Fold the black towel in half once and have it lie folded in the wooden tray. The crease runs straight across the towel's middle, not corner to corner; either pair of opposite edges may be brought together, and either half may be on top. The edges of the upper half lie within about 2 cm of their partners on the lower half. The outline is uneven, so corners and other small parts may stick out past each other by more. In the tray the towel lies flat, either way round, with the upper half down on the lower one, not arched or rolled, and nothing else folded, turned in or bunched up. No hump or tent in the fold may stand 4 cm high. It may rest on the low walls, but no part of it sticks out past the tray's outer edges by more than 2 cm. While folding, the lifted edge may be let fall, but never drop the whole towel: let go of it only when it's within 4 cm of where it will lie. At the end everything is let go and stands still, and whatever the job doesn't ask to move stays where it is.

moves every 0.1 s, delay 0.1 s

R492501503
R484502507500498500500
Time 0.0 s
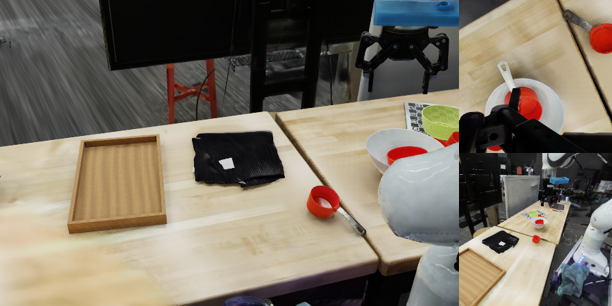C533 R573604454506600492402507521089e574516340

R462504516501496501490
R442505526502495502490
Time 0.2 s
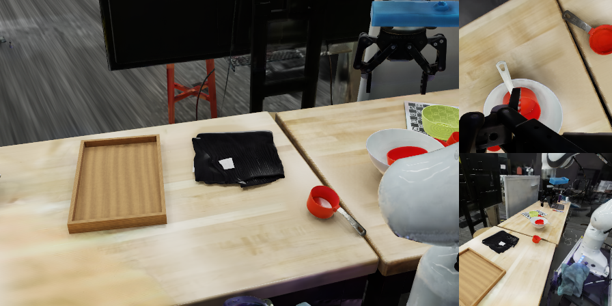C533 R571604455506600492402508519087e574516341

R424506534502494502484
R414507539501493503491
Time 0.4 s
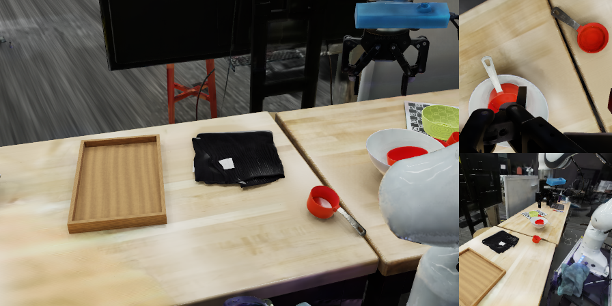C533 R563605457506600494402507516077e574515343

R410508542501493503485
R409508544500493504491
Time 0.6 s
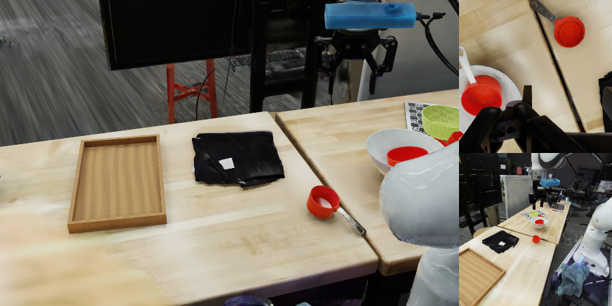C533 R554606461506600496401507513069e573514347

R409508545500493504485
R408508546500493504491
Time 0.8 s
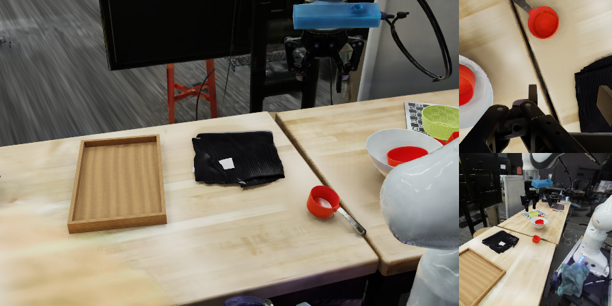C533 R538607467506600498400506507059e572513357

R407509546500494504486
R408509546500493504491
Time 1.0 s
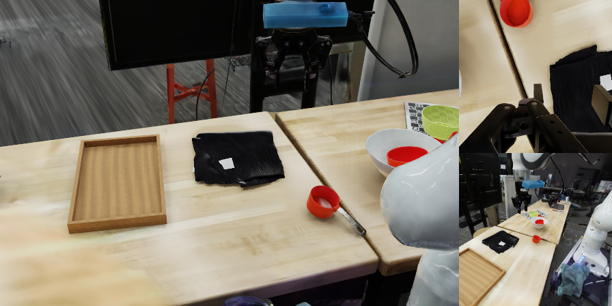C533 R524609472504600498400504502050e570512366

R414509545500493502487
R420508545501494502493
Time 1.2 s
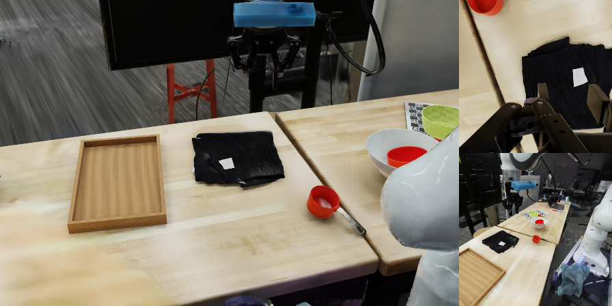C533 R511610477502600499400502498042e567513376

R432507541501495501491
R442505536501496501500
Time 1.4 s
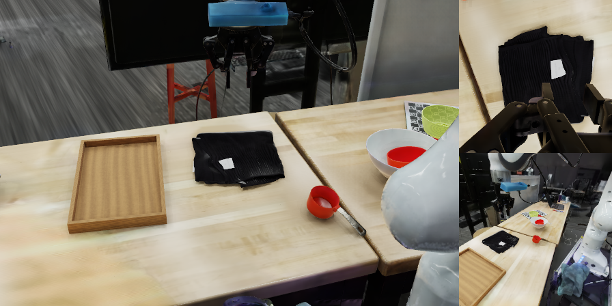C533 R499612482501600499400501494035e565515385

R458503528501497501495
R470500522
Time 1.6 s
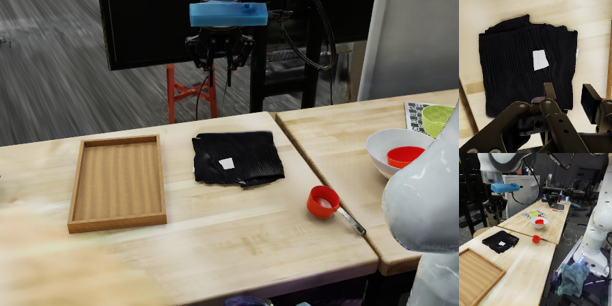C533 R492613485500600499400500492032e563517391

R483498515
R492496510
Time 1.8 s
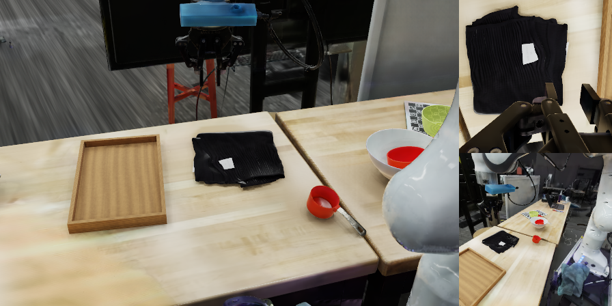C533 R486614489499600499401499490030e561519397

R497496506
R499495503
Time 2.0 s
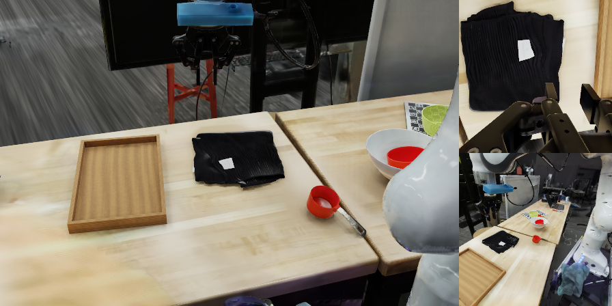C533 R485614490498600500401498490030e560520398

R500496502
R500496502
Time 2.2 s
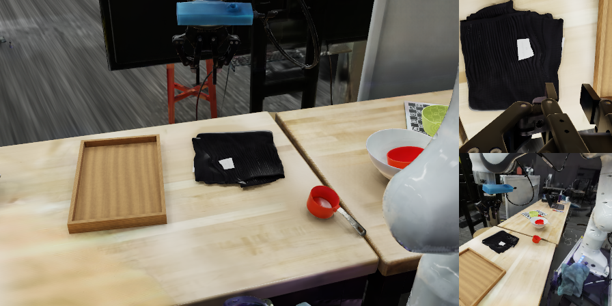C533 R485614490498600500401498490030e560520398

R500497501
hold
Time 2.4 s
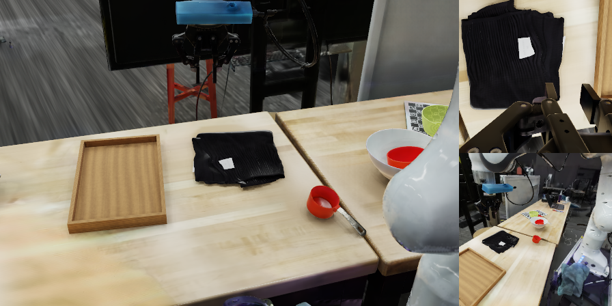C533 R485613490499600500400499490030e560520398

hold
hold
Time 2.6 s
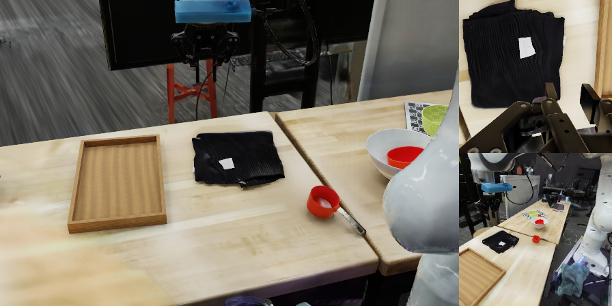C533 R485613490500600500400500491030e560520398

hold
hold
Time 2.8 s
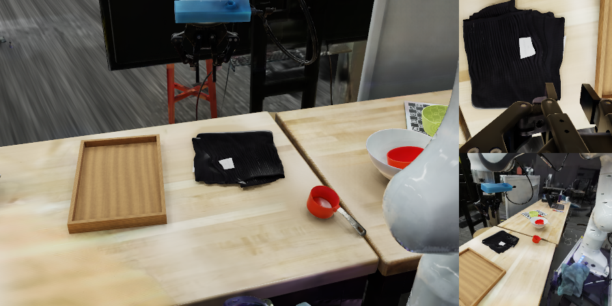C533 R485613491500600500400500491030e560520399

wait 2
R499507501
R498514503
R494535507
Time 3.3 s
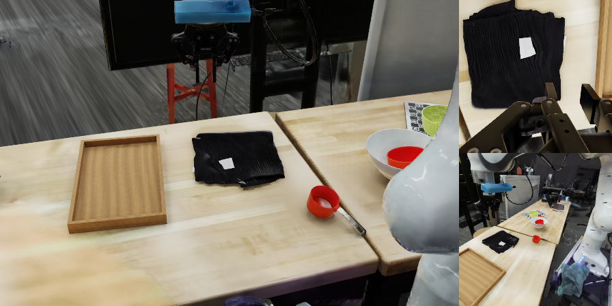C533 R485613491500600500400500491030e560520399

R490553512
R485572518
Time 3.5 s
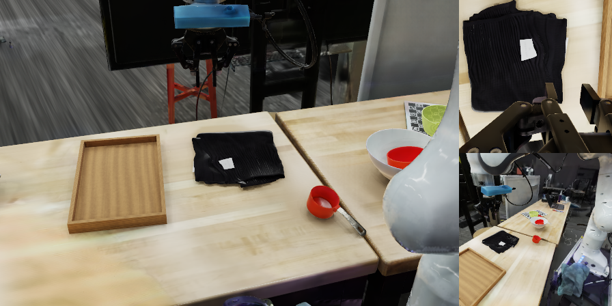C533 R485617491501600499400501491030e559521401

R483585520
R484587520
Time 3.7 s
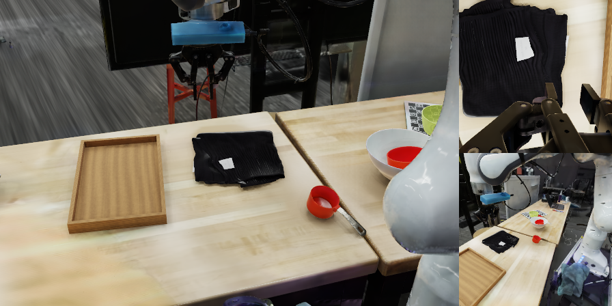C533 R483627493501600499400501490030e557525406

R485583519
R489569515
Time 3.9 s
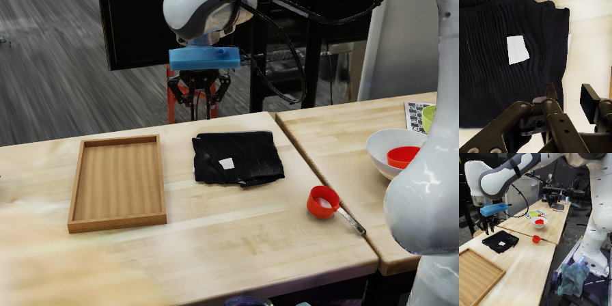C533 R481641495501600498400501490030e555529413

R491556513
R494540510
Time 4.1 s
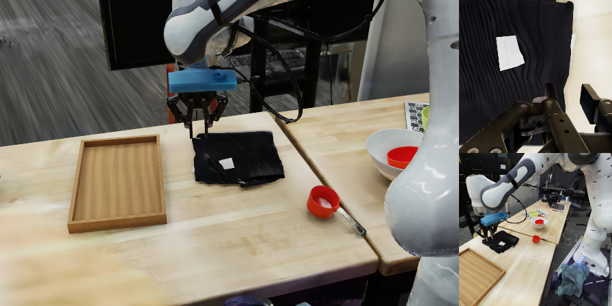C533 R480652496501600498400501490030e553534418

R495528509
R496519508
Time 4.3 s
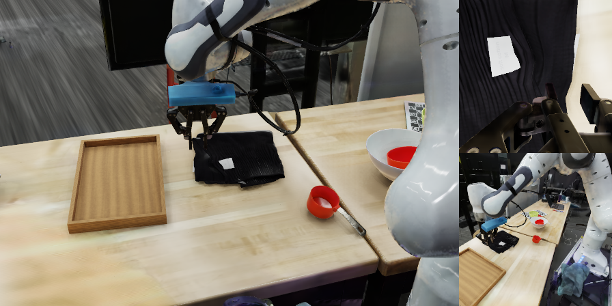C533 R479659497501600497400501490030e552537421

R497514507
R498511506
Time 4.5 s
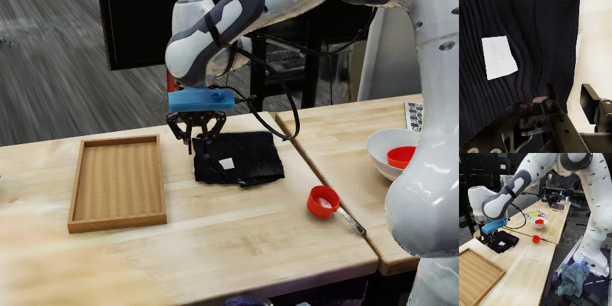C533 R479662497501600497400501490030e551539422

R499511506
R499508505
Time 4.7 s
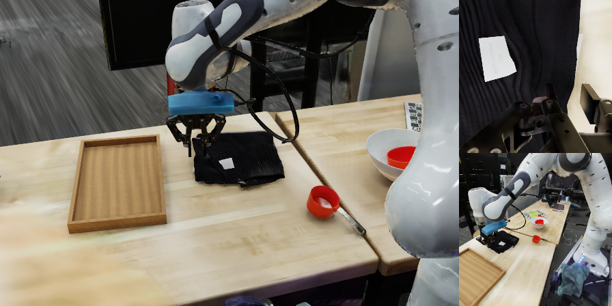C533 R479664497501600498400501490030e550540423

R499505505
R499502505
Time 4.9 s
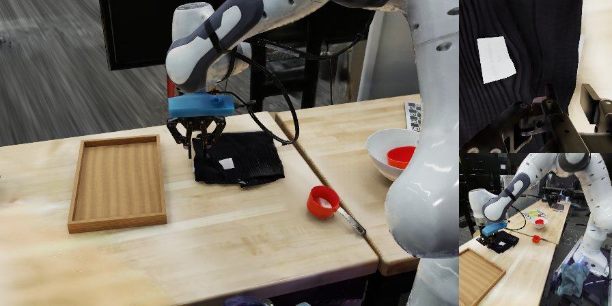C533 R479665497501600498400501490030e550540423

R499501505
R499500505
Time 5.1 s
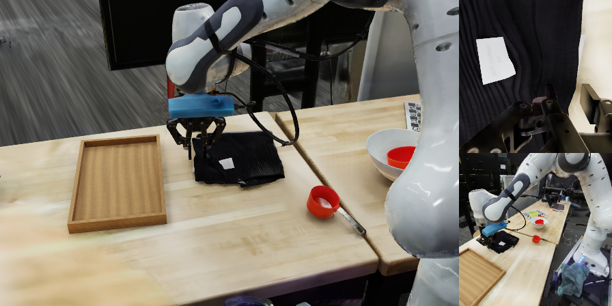C533 R478665497501600498400501490030e550540423

R500501504
hold
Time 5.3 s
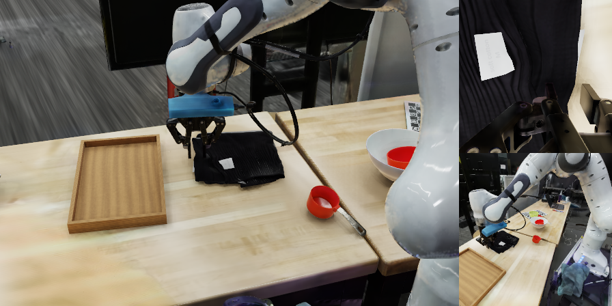C533 R478665498500600499400500491030e550540423

hold
R501501498
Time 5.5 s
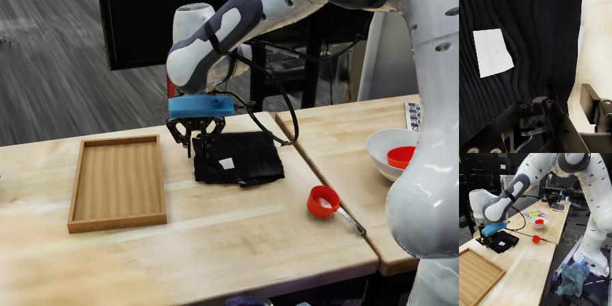C533 R478665499500600500400500491030e550540423

R501500498
R501500498
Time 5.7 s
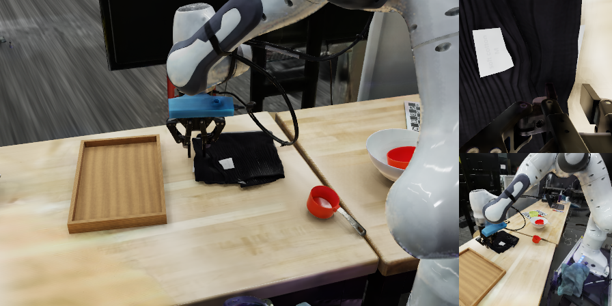C533 R478666499500600500400500491030e550540423

R501500498
R501499498
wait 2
R501499499
R501500499
R501501499
R501501499500500499470
R501501499500500499470
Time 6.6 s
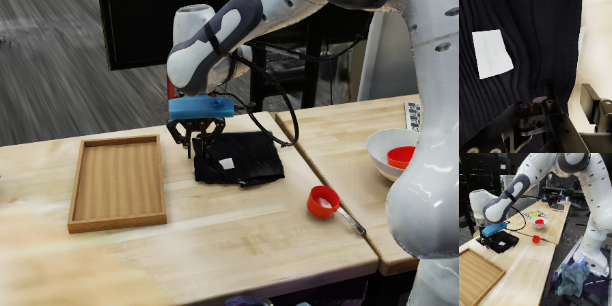C533 R478666499500600500400500491030e550540423

R501501499500500499473
R501502498499500499482
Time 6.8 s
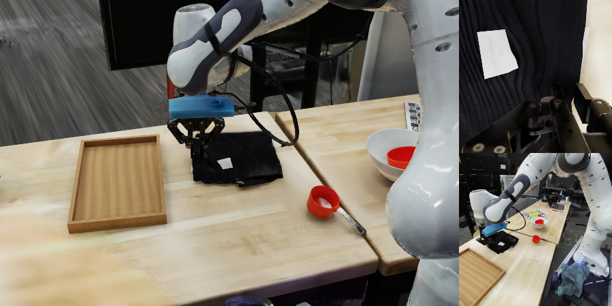C533 R478666499500600500400500491014e550540423

R502502499499500499491
R502501499499500499491
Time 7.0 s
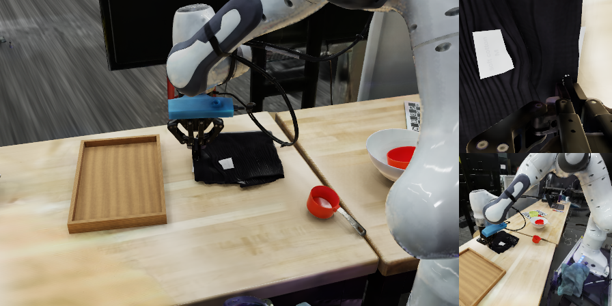C533 R478666499500600500400500491009e550540423

R501501499499500499491
R501501499
R501501499
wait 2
R498495498
R495488496
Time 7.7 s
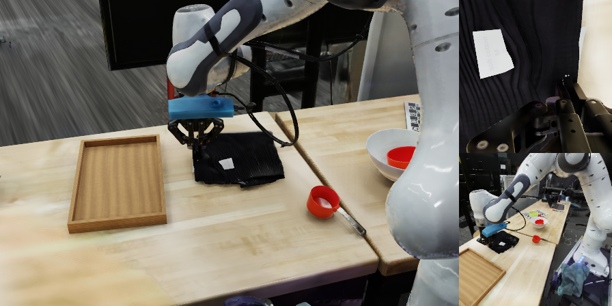C533 R478666499500600500400500491009e550540423

R486471492
R478453489
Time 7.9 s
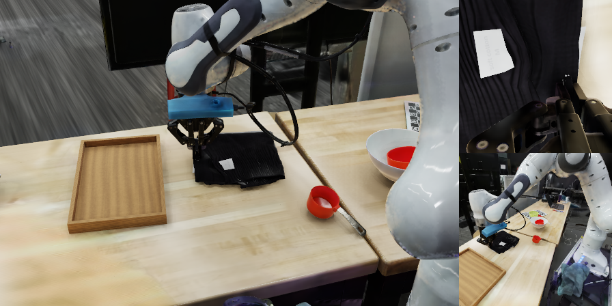C533 R478665498501600499400501491009e549540423

R467440485
R459434481
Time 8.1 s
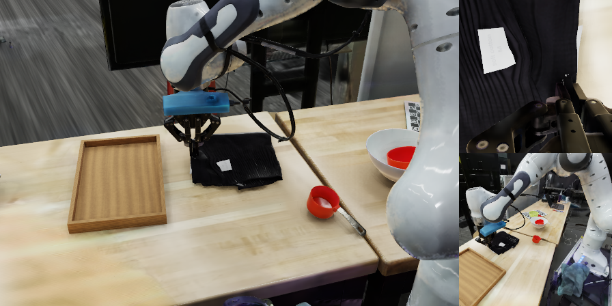C533 R476661497503600499401503490009e549539421

R451442476500499503491
R446452472500498503491
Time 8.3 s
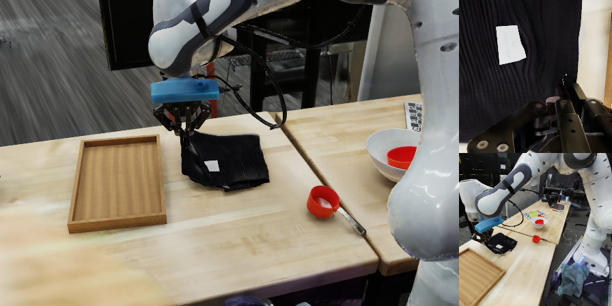C533 R472654495503600500401503490009e548537419

R440467469499498503491
R436477467498497503491
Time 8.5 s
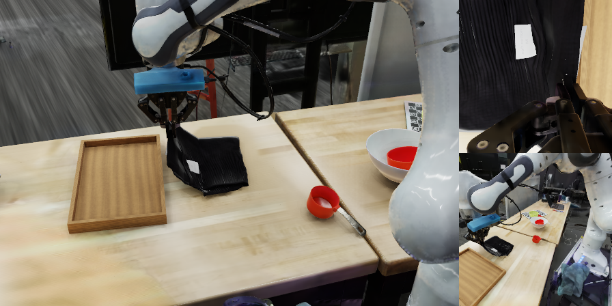C533 R463646490503600501401503488009e546535415

R431484468498497503491
R427489471498497504491
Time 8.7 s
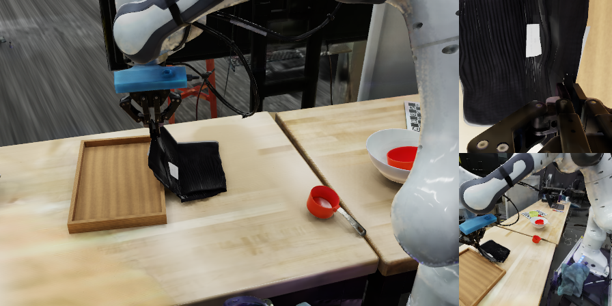C533 R457643485504600501401504487009e544535414

R427494477498498504491
R428497483498498504491
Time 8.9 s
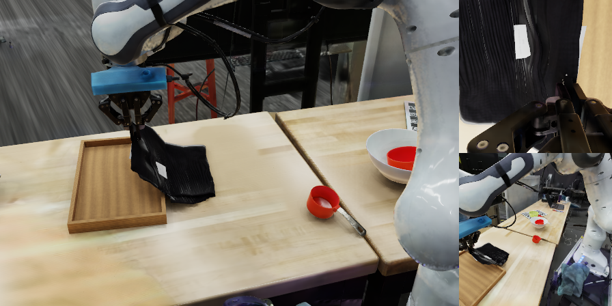C533 R445641478503600501401503485009e538537413

R430499490498499504491
R430499496499500504491
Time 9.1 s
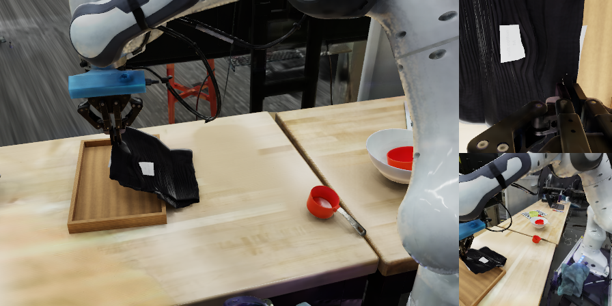C533 R436641473502600500401502483009e534541413

R436500501499501504491
R441500504500501504491
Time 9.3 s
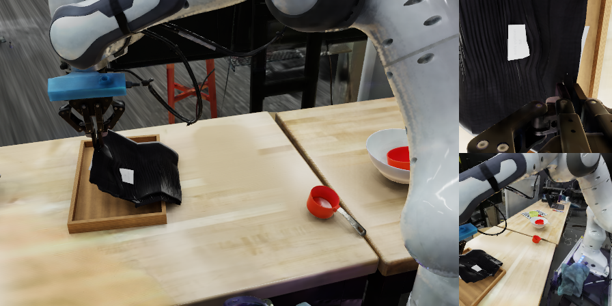C533 R427641471502600500401502483009e529545413

R454500507500501503491
R465499508500501503491
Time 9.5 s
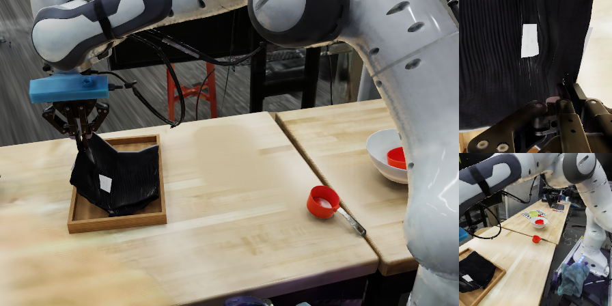C533 R420642469501600500401501483009e524551414

R477497509
R485496510
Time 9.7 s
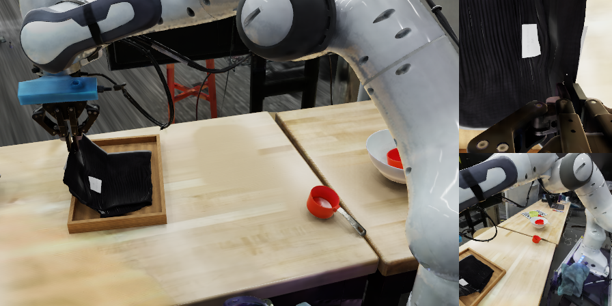C533 R416642469501600500401501483009e521554414

R490495510
R492494509
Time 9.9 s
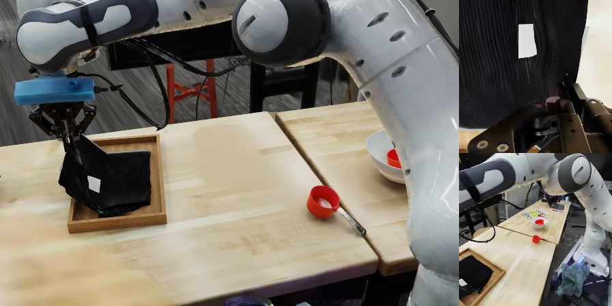C533 R415643470500600499401500484009e520556414

R493494507
R493495506
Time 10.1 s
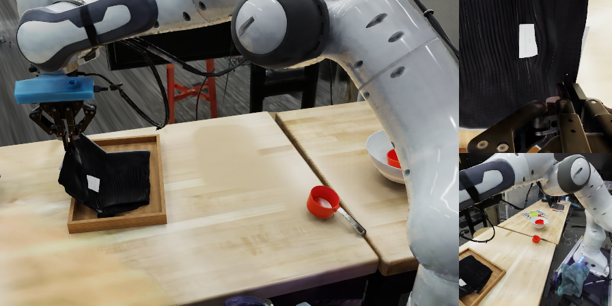C533 R414643470500600499401500484009e520557414

R494496504
R496498502
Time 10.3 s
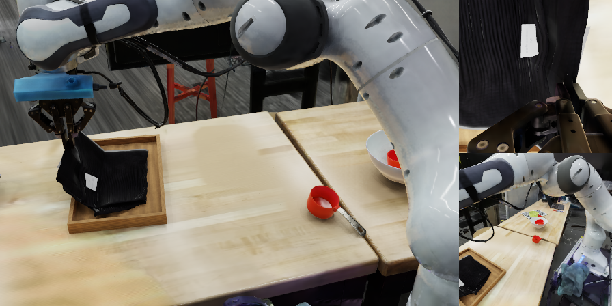C533 R414642471499600500401499485009e520558414

R497499501
hold
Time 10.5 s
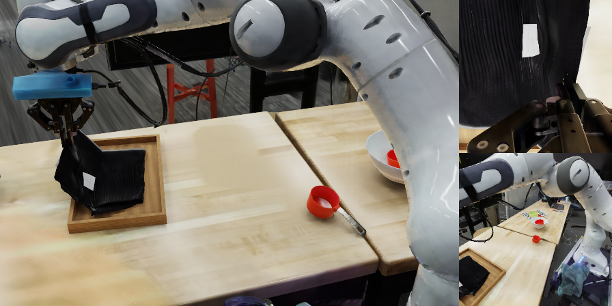C533 R413641472499600500401499485009e519558414

hold
hold
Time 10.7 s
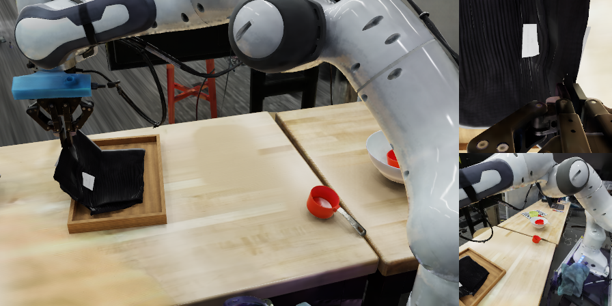C533 R412641472499600500401499485009e519559414

hold
hold
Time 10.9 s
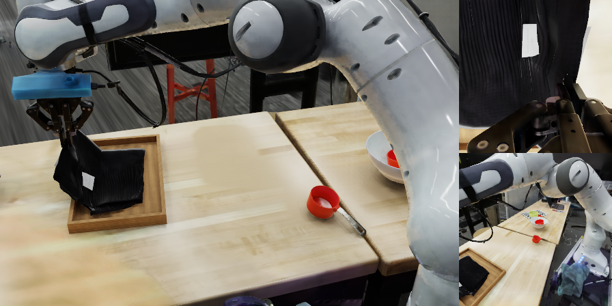C533 R412641472499600500401499485009e519559414

R509498500
R517496502
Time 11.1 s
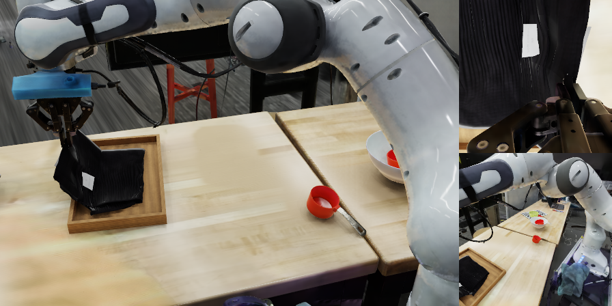C533 R412641472499600500401499484009e519559414

R535493504500502500491
R552490505500504499491
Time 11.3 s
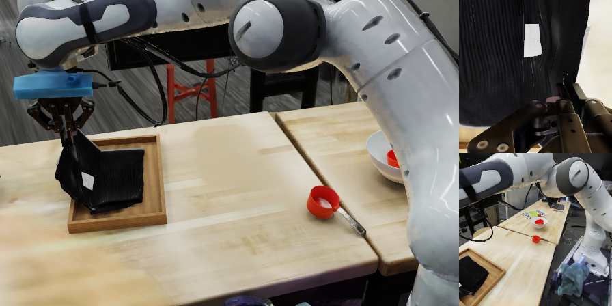C533 R414642473499600500401499484009e520558415

R564493505500503500491
R570498501
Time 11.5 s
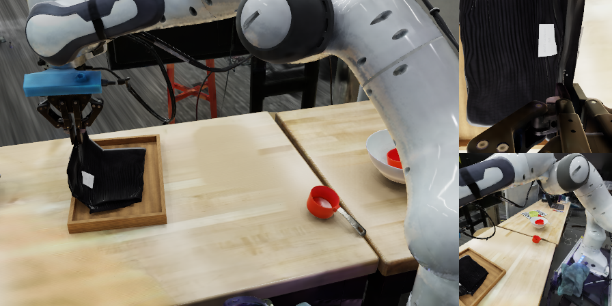C533 R419641475500600500401500486009e523554416

R570511497
R568522492499501500491
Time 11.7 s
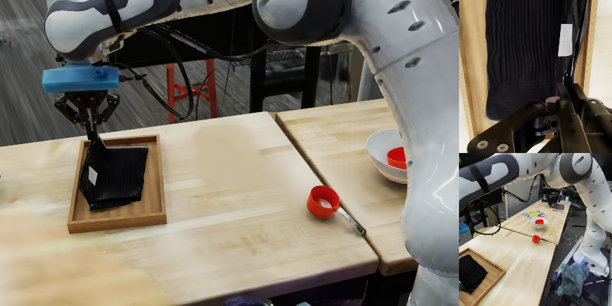C533 R427641478500600501401500486009e528549416

R558529489
R548532488
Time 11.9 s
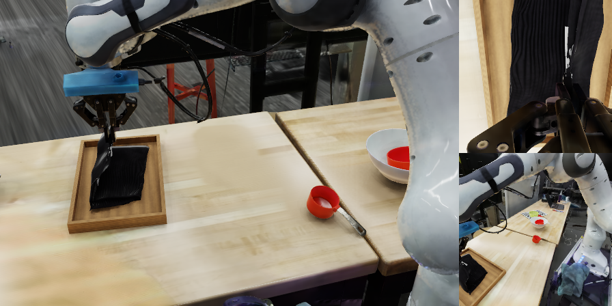C533 R436644479501600501401501486009e533544416

R537532488
R530531489
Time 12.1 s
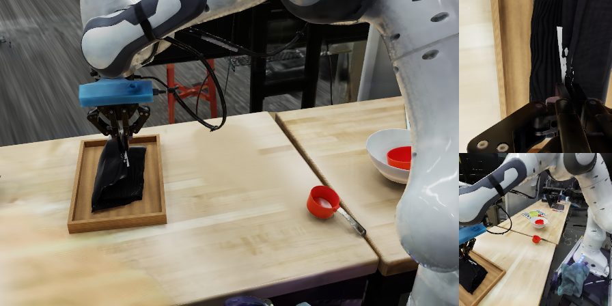C533 R441650479502600500401502486009e535543417

R523525491
R519518492
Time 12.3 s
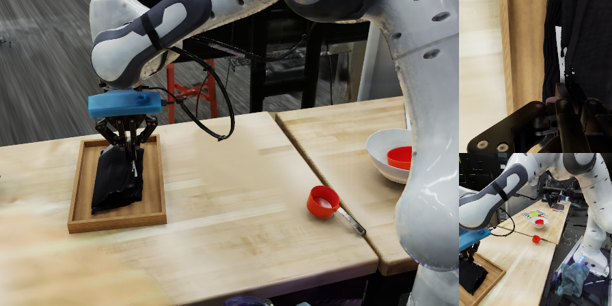C533 R444655478502600499401502486009e536542417

R514509494
R511503495
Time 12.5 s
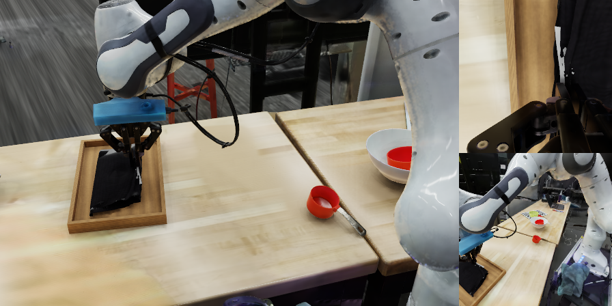C533 R446658477502600499401502486009e537542417

R509499496
R509498497
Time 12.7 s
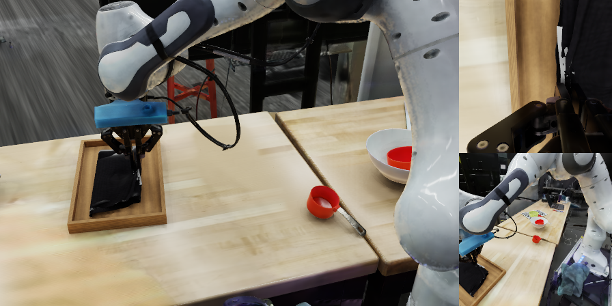C533 R446659477502600499401502486009e537542417

R509498497
R509498497
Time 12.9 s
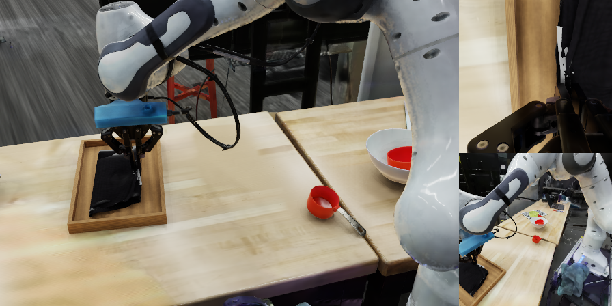C533 R446659477502600499401501486009e537542417

R510499496
R509500494
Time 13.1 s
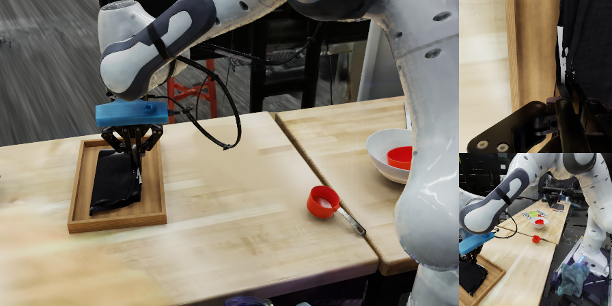C533 R446658478500600500401500486009e537542417

R507502493
R504503494
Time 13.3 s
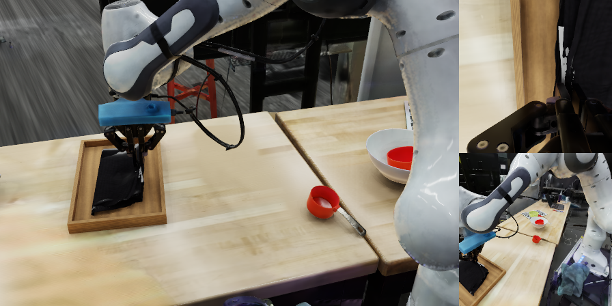C533 R448658478500600501401500487009e538540416

R501503495
R499502498
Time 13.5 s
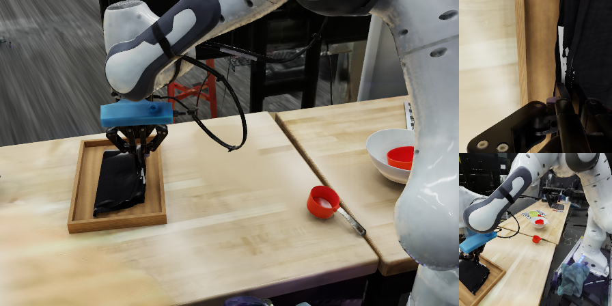C533 R449658477500600500401500487009e538540416

R498501500
R497500501
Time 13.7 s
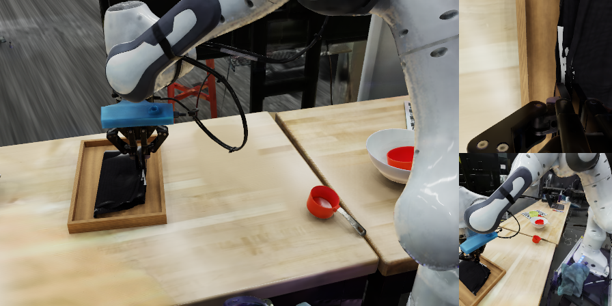C533 R449658476500600500401500487009e539539416

R497500501
R497500501
R497500501
R497500501
R497500501
R497500501
R498500501
R498500501
R498501501
R498501500
hold
R499502500
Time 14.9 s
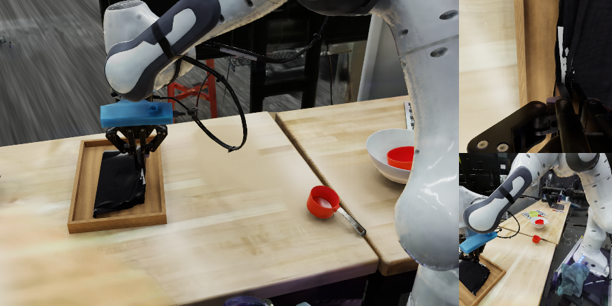C533 R449658476500600500401500487009e538540416

R500502500
R500502500
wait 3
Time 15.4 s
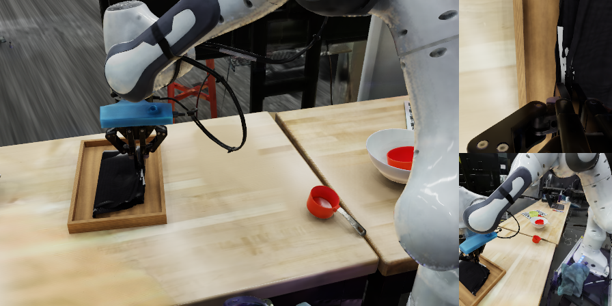C533 R448658476500600500401500487009e538540416

hold
hold
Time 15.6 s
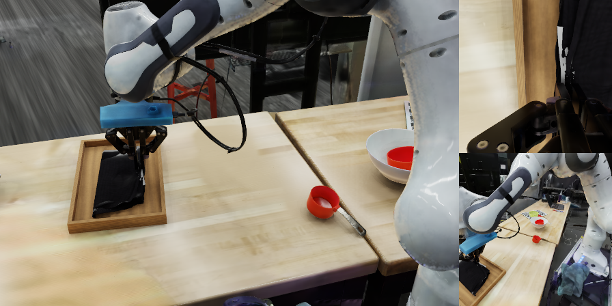C533 R448658476500600500401500487009e538540416

hold
R501500500500501499521
R501500500500501499521
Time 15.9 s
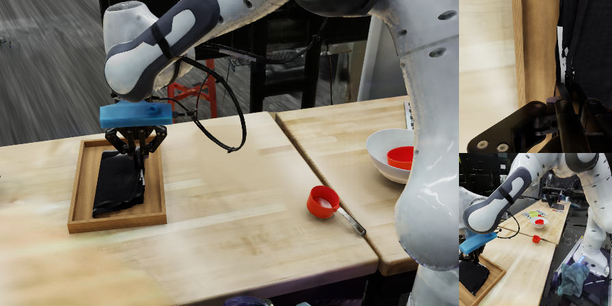C533 R448658476500600500401500487009e538540416

R501500500500501499521
R501500500500501500512
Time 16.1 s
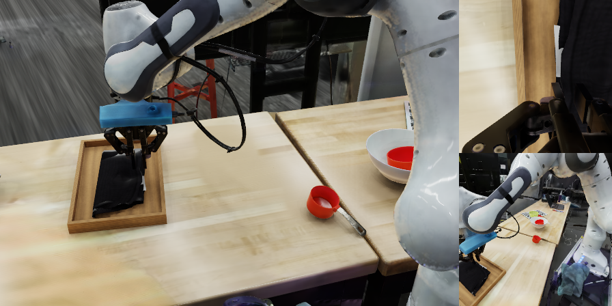C533 R448658476500600500401500487023e538540416

hold
hold
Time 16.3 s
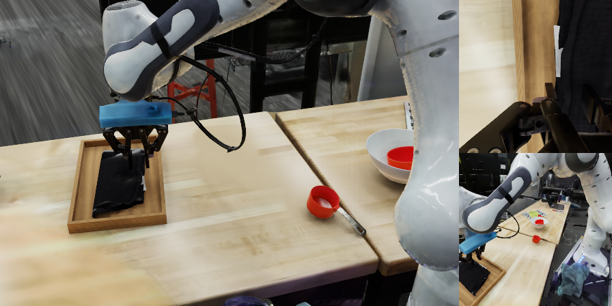C533 R448658476500600500401500487031e538540416

hold
hold
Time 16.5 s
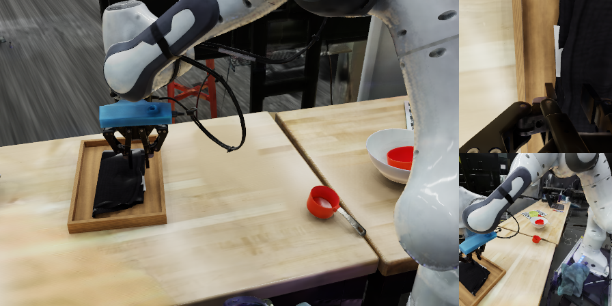C533 R448658476500600500401500487031e538540416

hold
hold
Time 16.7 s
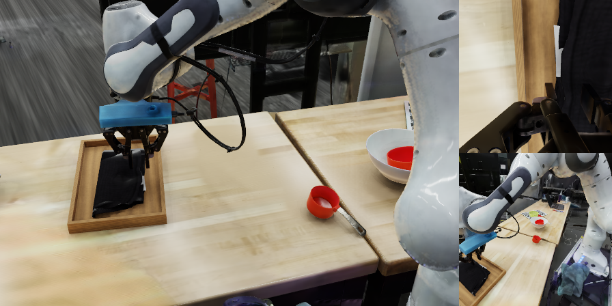C533 R448658476500600500401500487031e538540416

hold
hold
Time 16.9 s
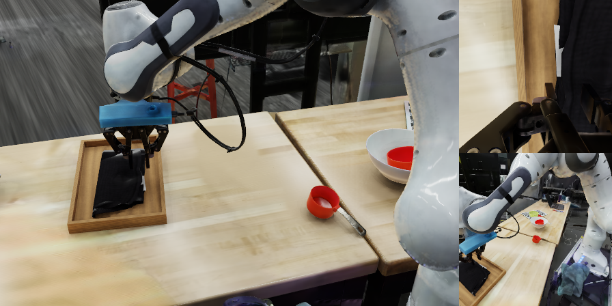C533 R448658477500600500401500488031e538540416

R500493499500500500505
R500486499500500500505
R501464498500500500520
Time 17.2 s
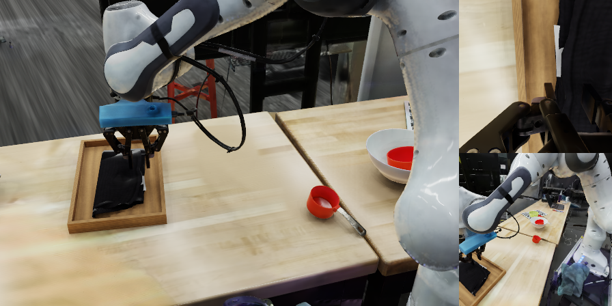C533 R448658477500600499401500488034e538540416

R502444495500499500517
R504423488500499499529
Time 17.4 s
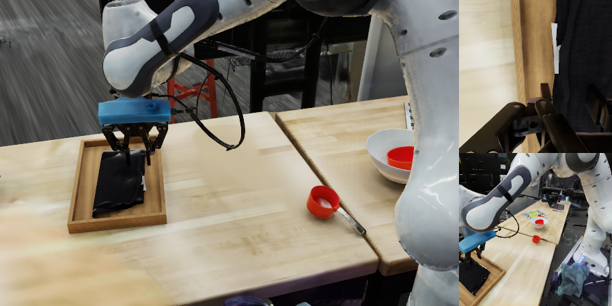C533 R448655477500600499401500489043e539539415

R506411482500498499520
R508412479500497499523
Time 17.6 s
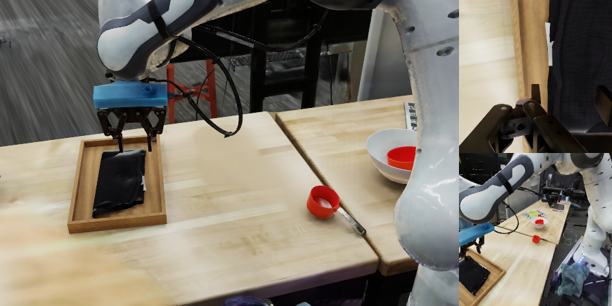C533 R447645476500600499401500490060e540536412

R510419478501497500515
R511435481500497500519
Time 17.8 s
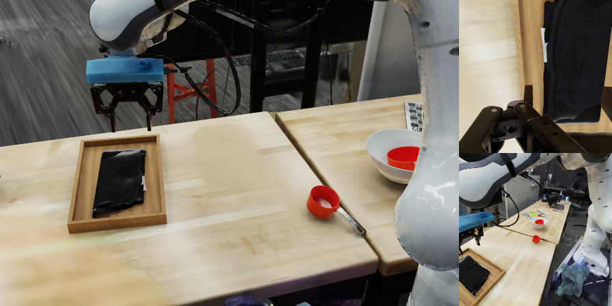C533 R447631473500600500400500490071e543531407

R511448484500497499513
R510465489500497499507
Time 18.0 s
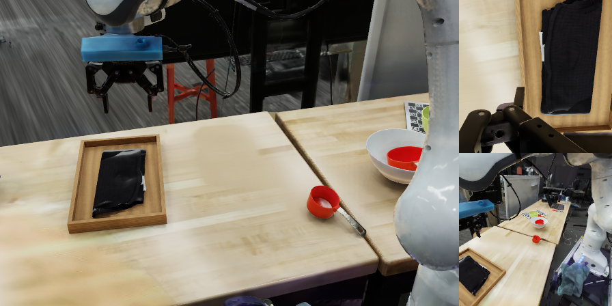C533 R448621470500600500400500490084e545527403

R508476493
R506487496
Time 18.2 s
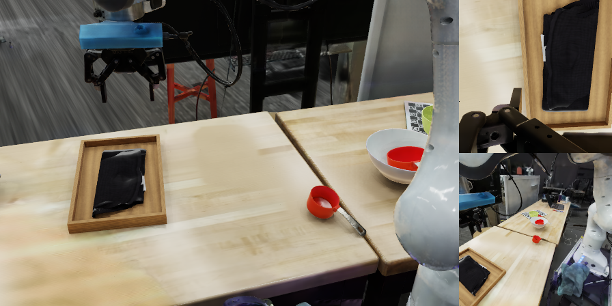C533 R448616469500600500401500490088e546525401

R505493498
R505495498499497500500
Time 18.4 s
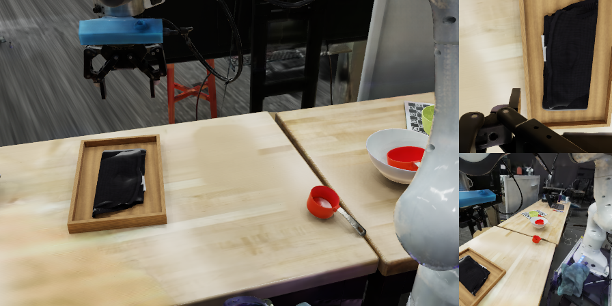C533 R449614468500600501401500490089e547525400

R505496498499497500500
R504496499
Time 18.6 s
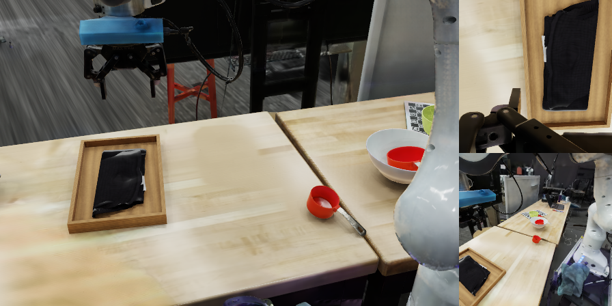C533 R449614468500600500401500489089e547525400

R503496499
R502497499
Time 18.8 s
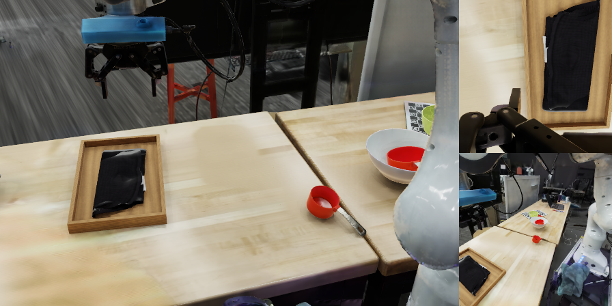C533 R449614468500600500401500488089e547525400

R501498499
hold
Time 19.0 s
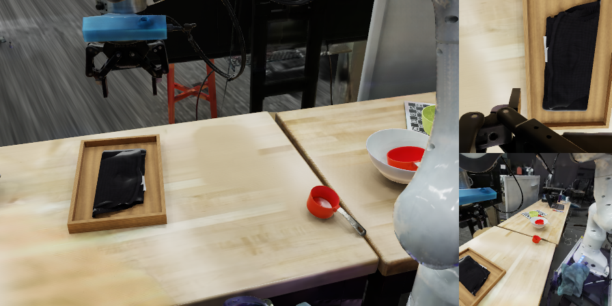C533 R450613468500600500401500487089e547524400

hold
hold
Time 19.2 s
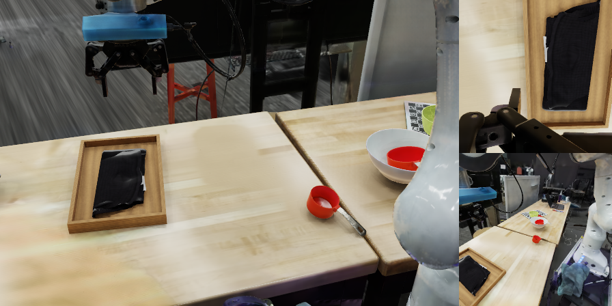C533 R450613468500600500401500487089e548524400

hold
hold
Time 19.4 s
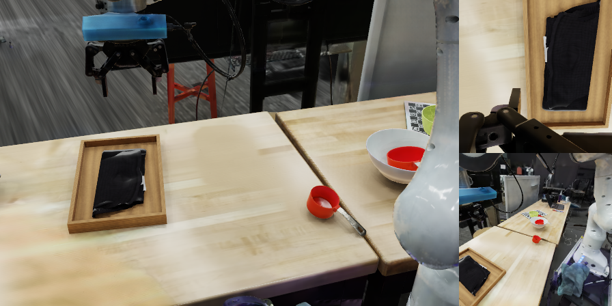C533 R450613468500600500401500487089e548524400

hold
hold
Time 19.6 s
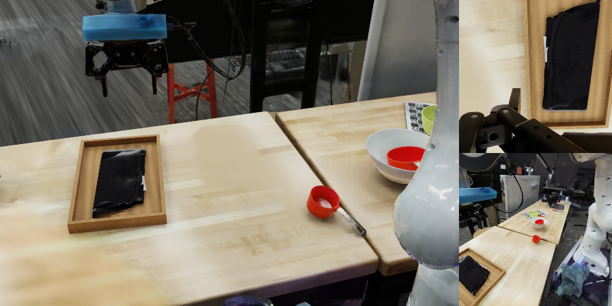C533 R450613468500600500401500487089e548524400

hold
hold
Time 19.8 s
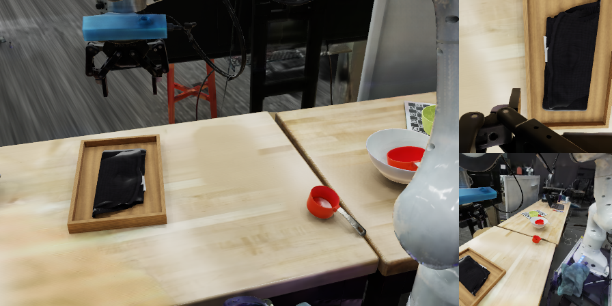C533 R450613468500600500401500487089e548524400

hold
hold
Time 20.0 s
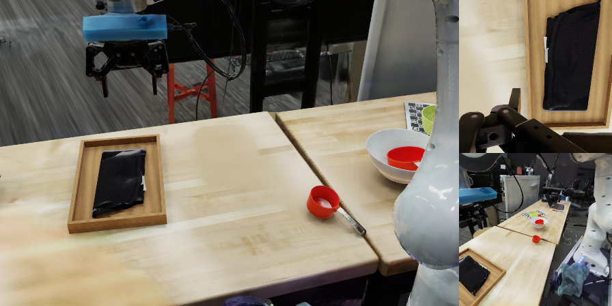C533 R450613468500600500401500487089e548524400

hold
hold
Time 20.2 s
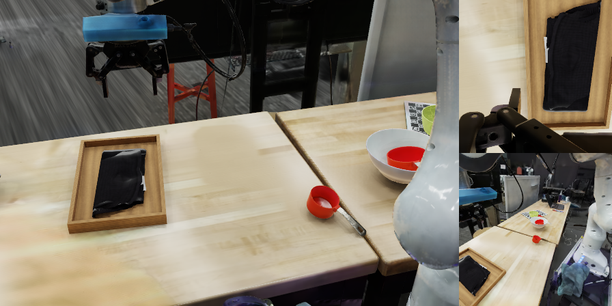C533 R450613468500600500401500487089e548524400

done
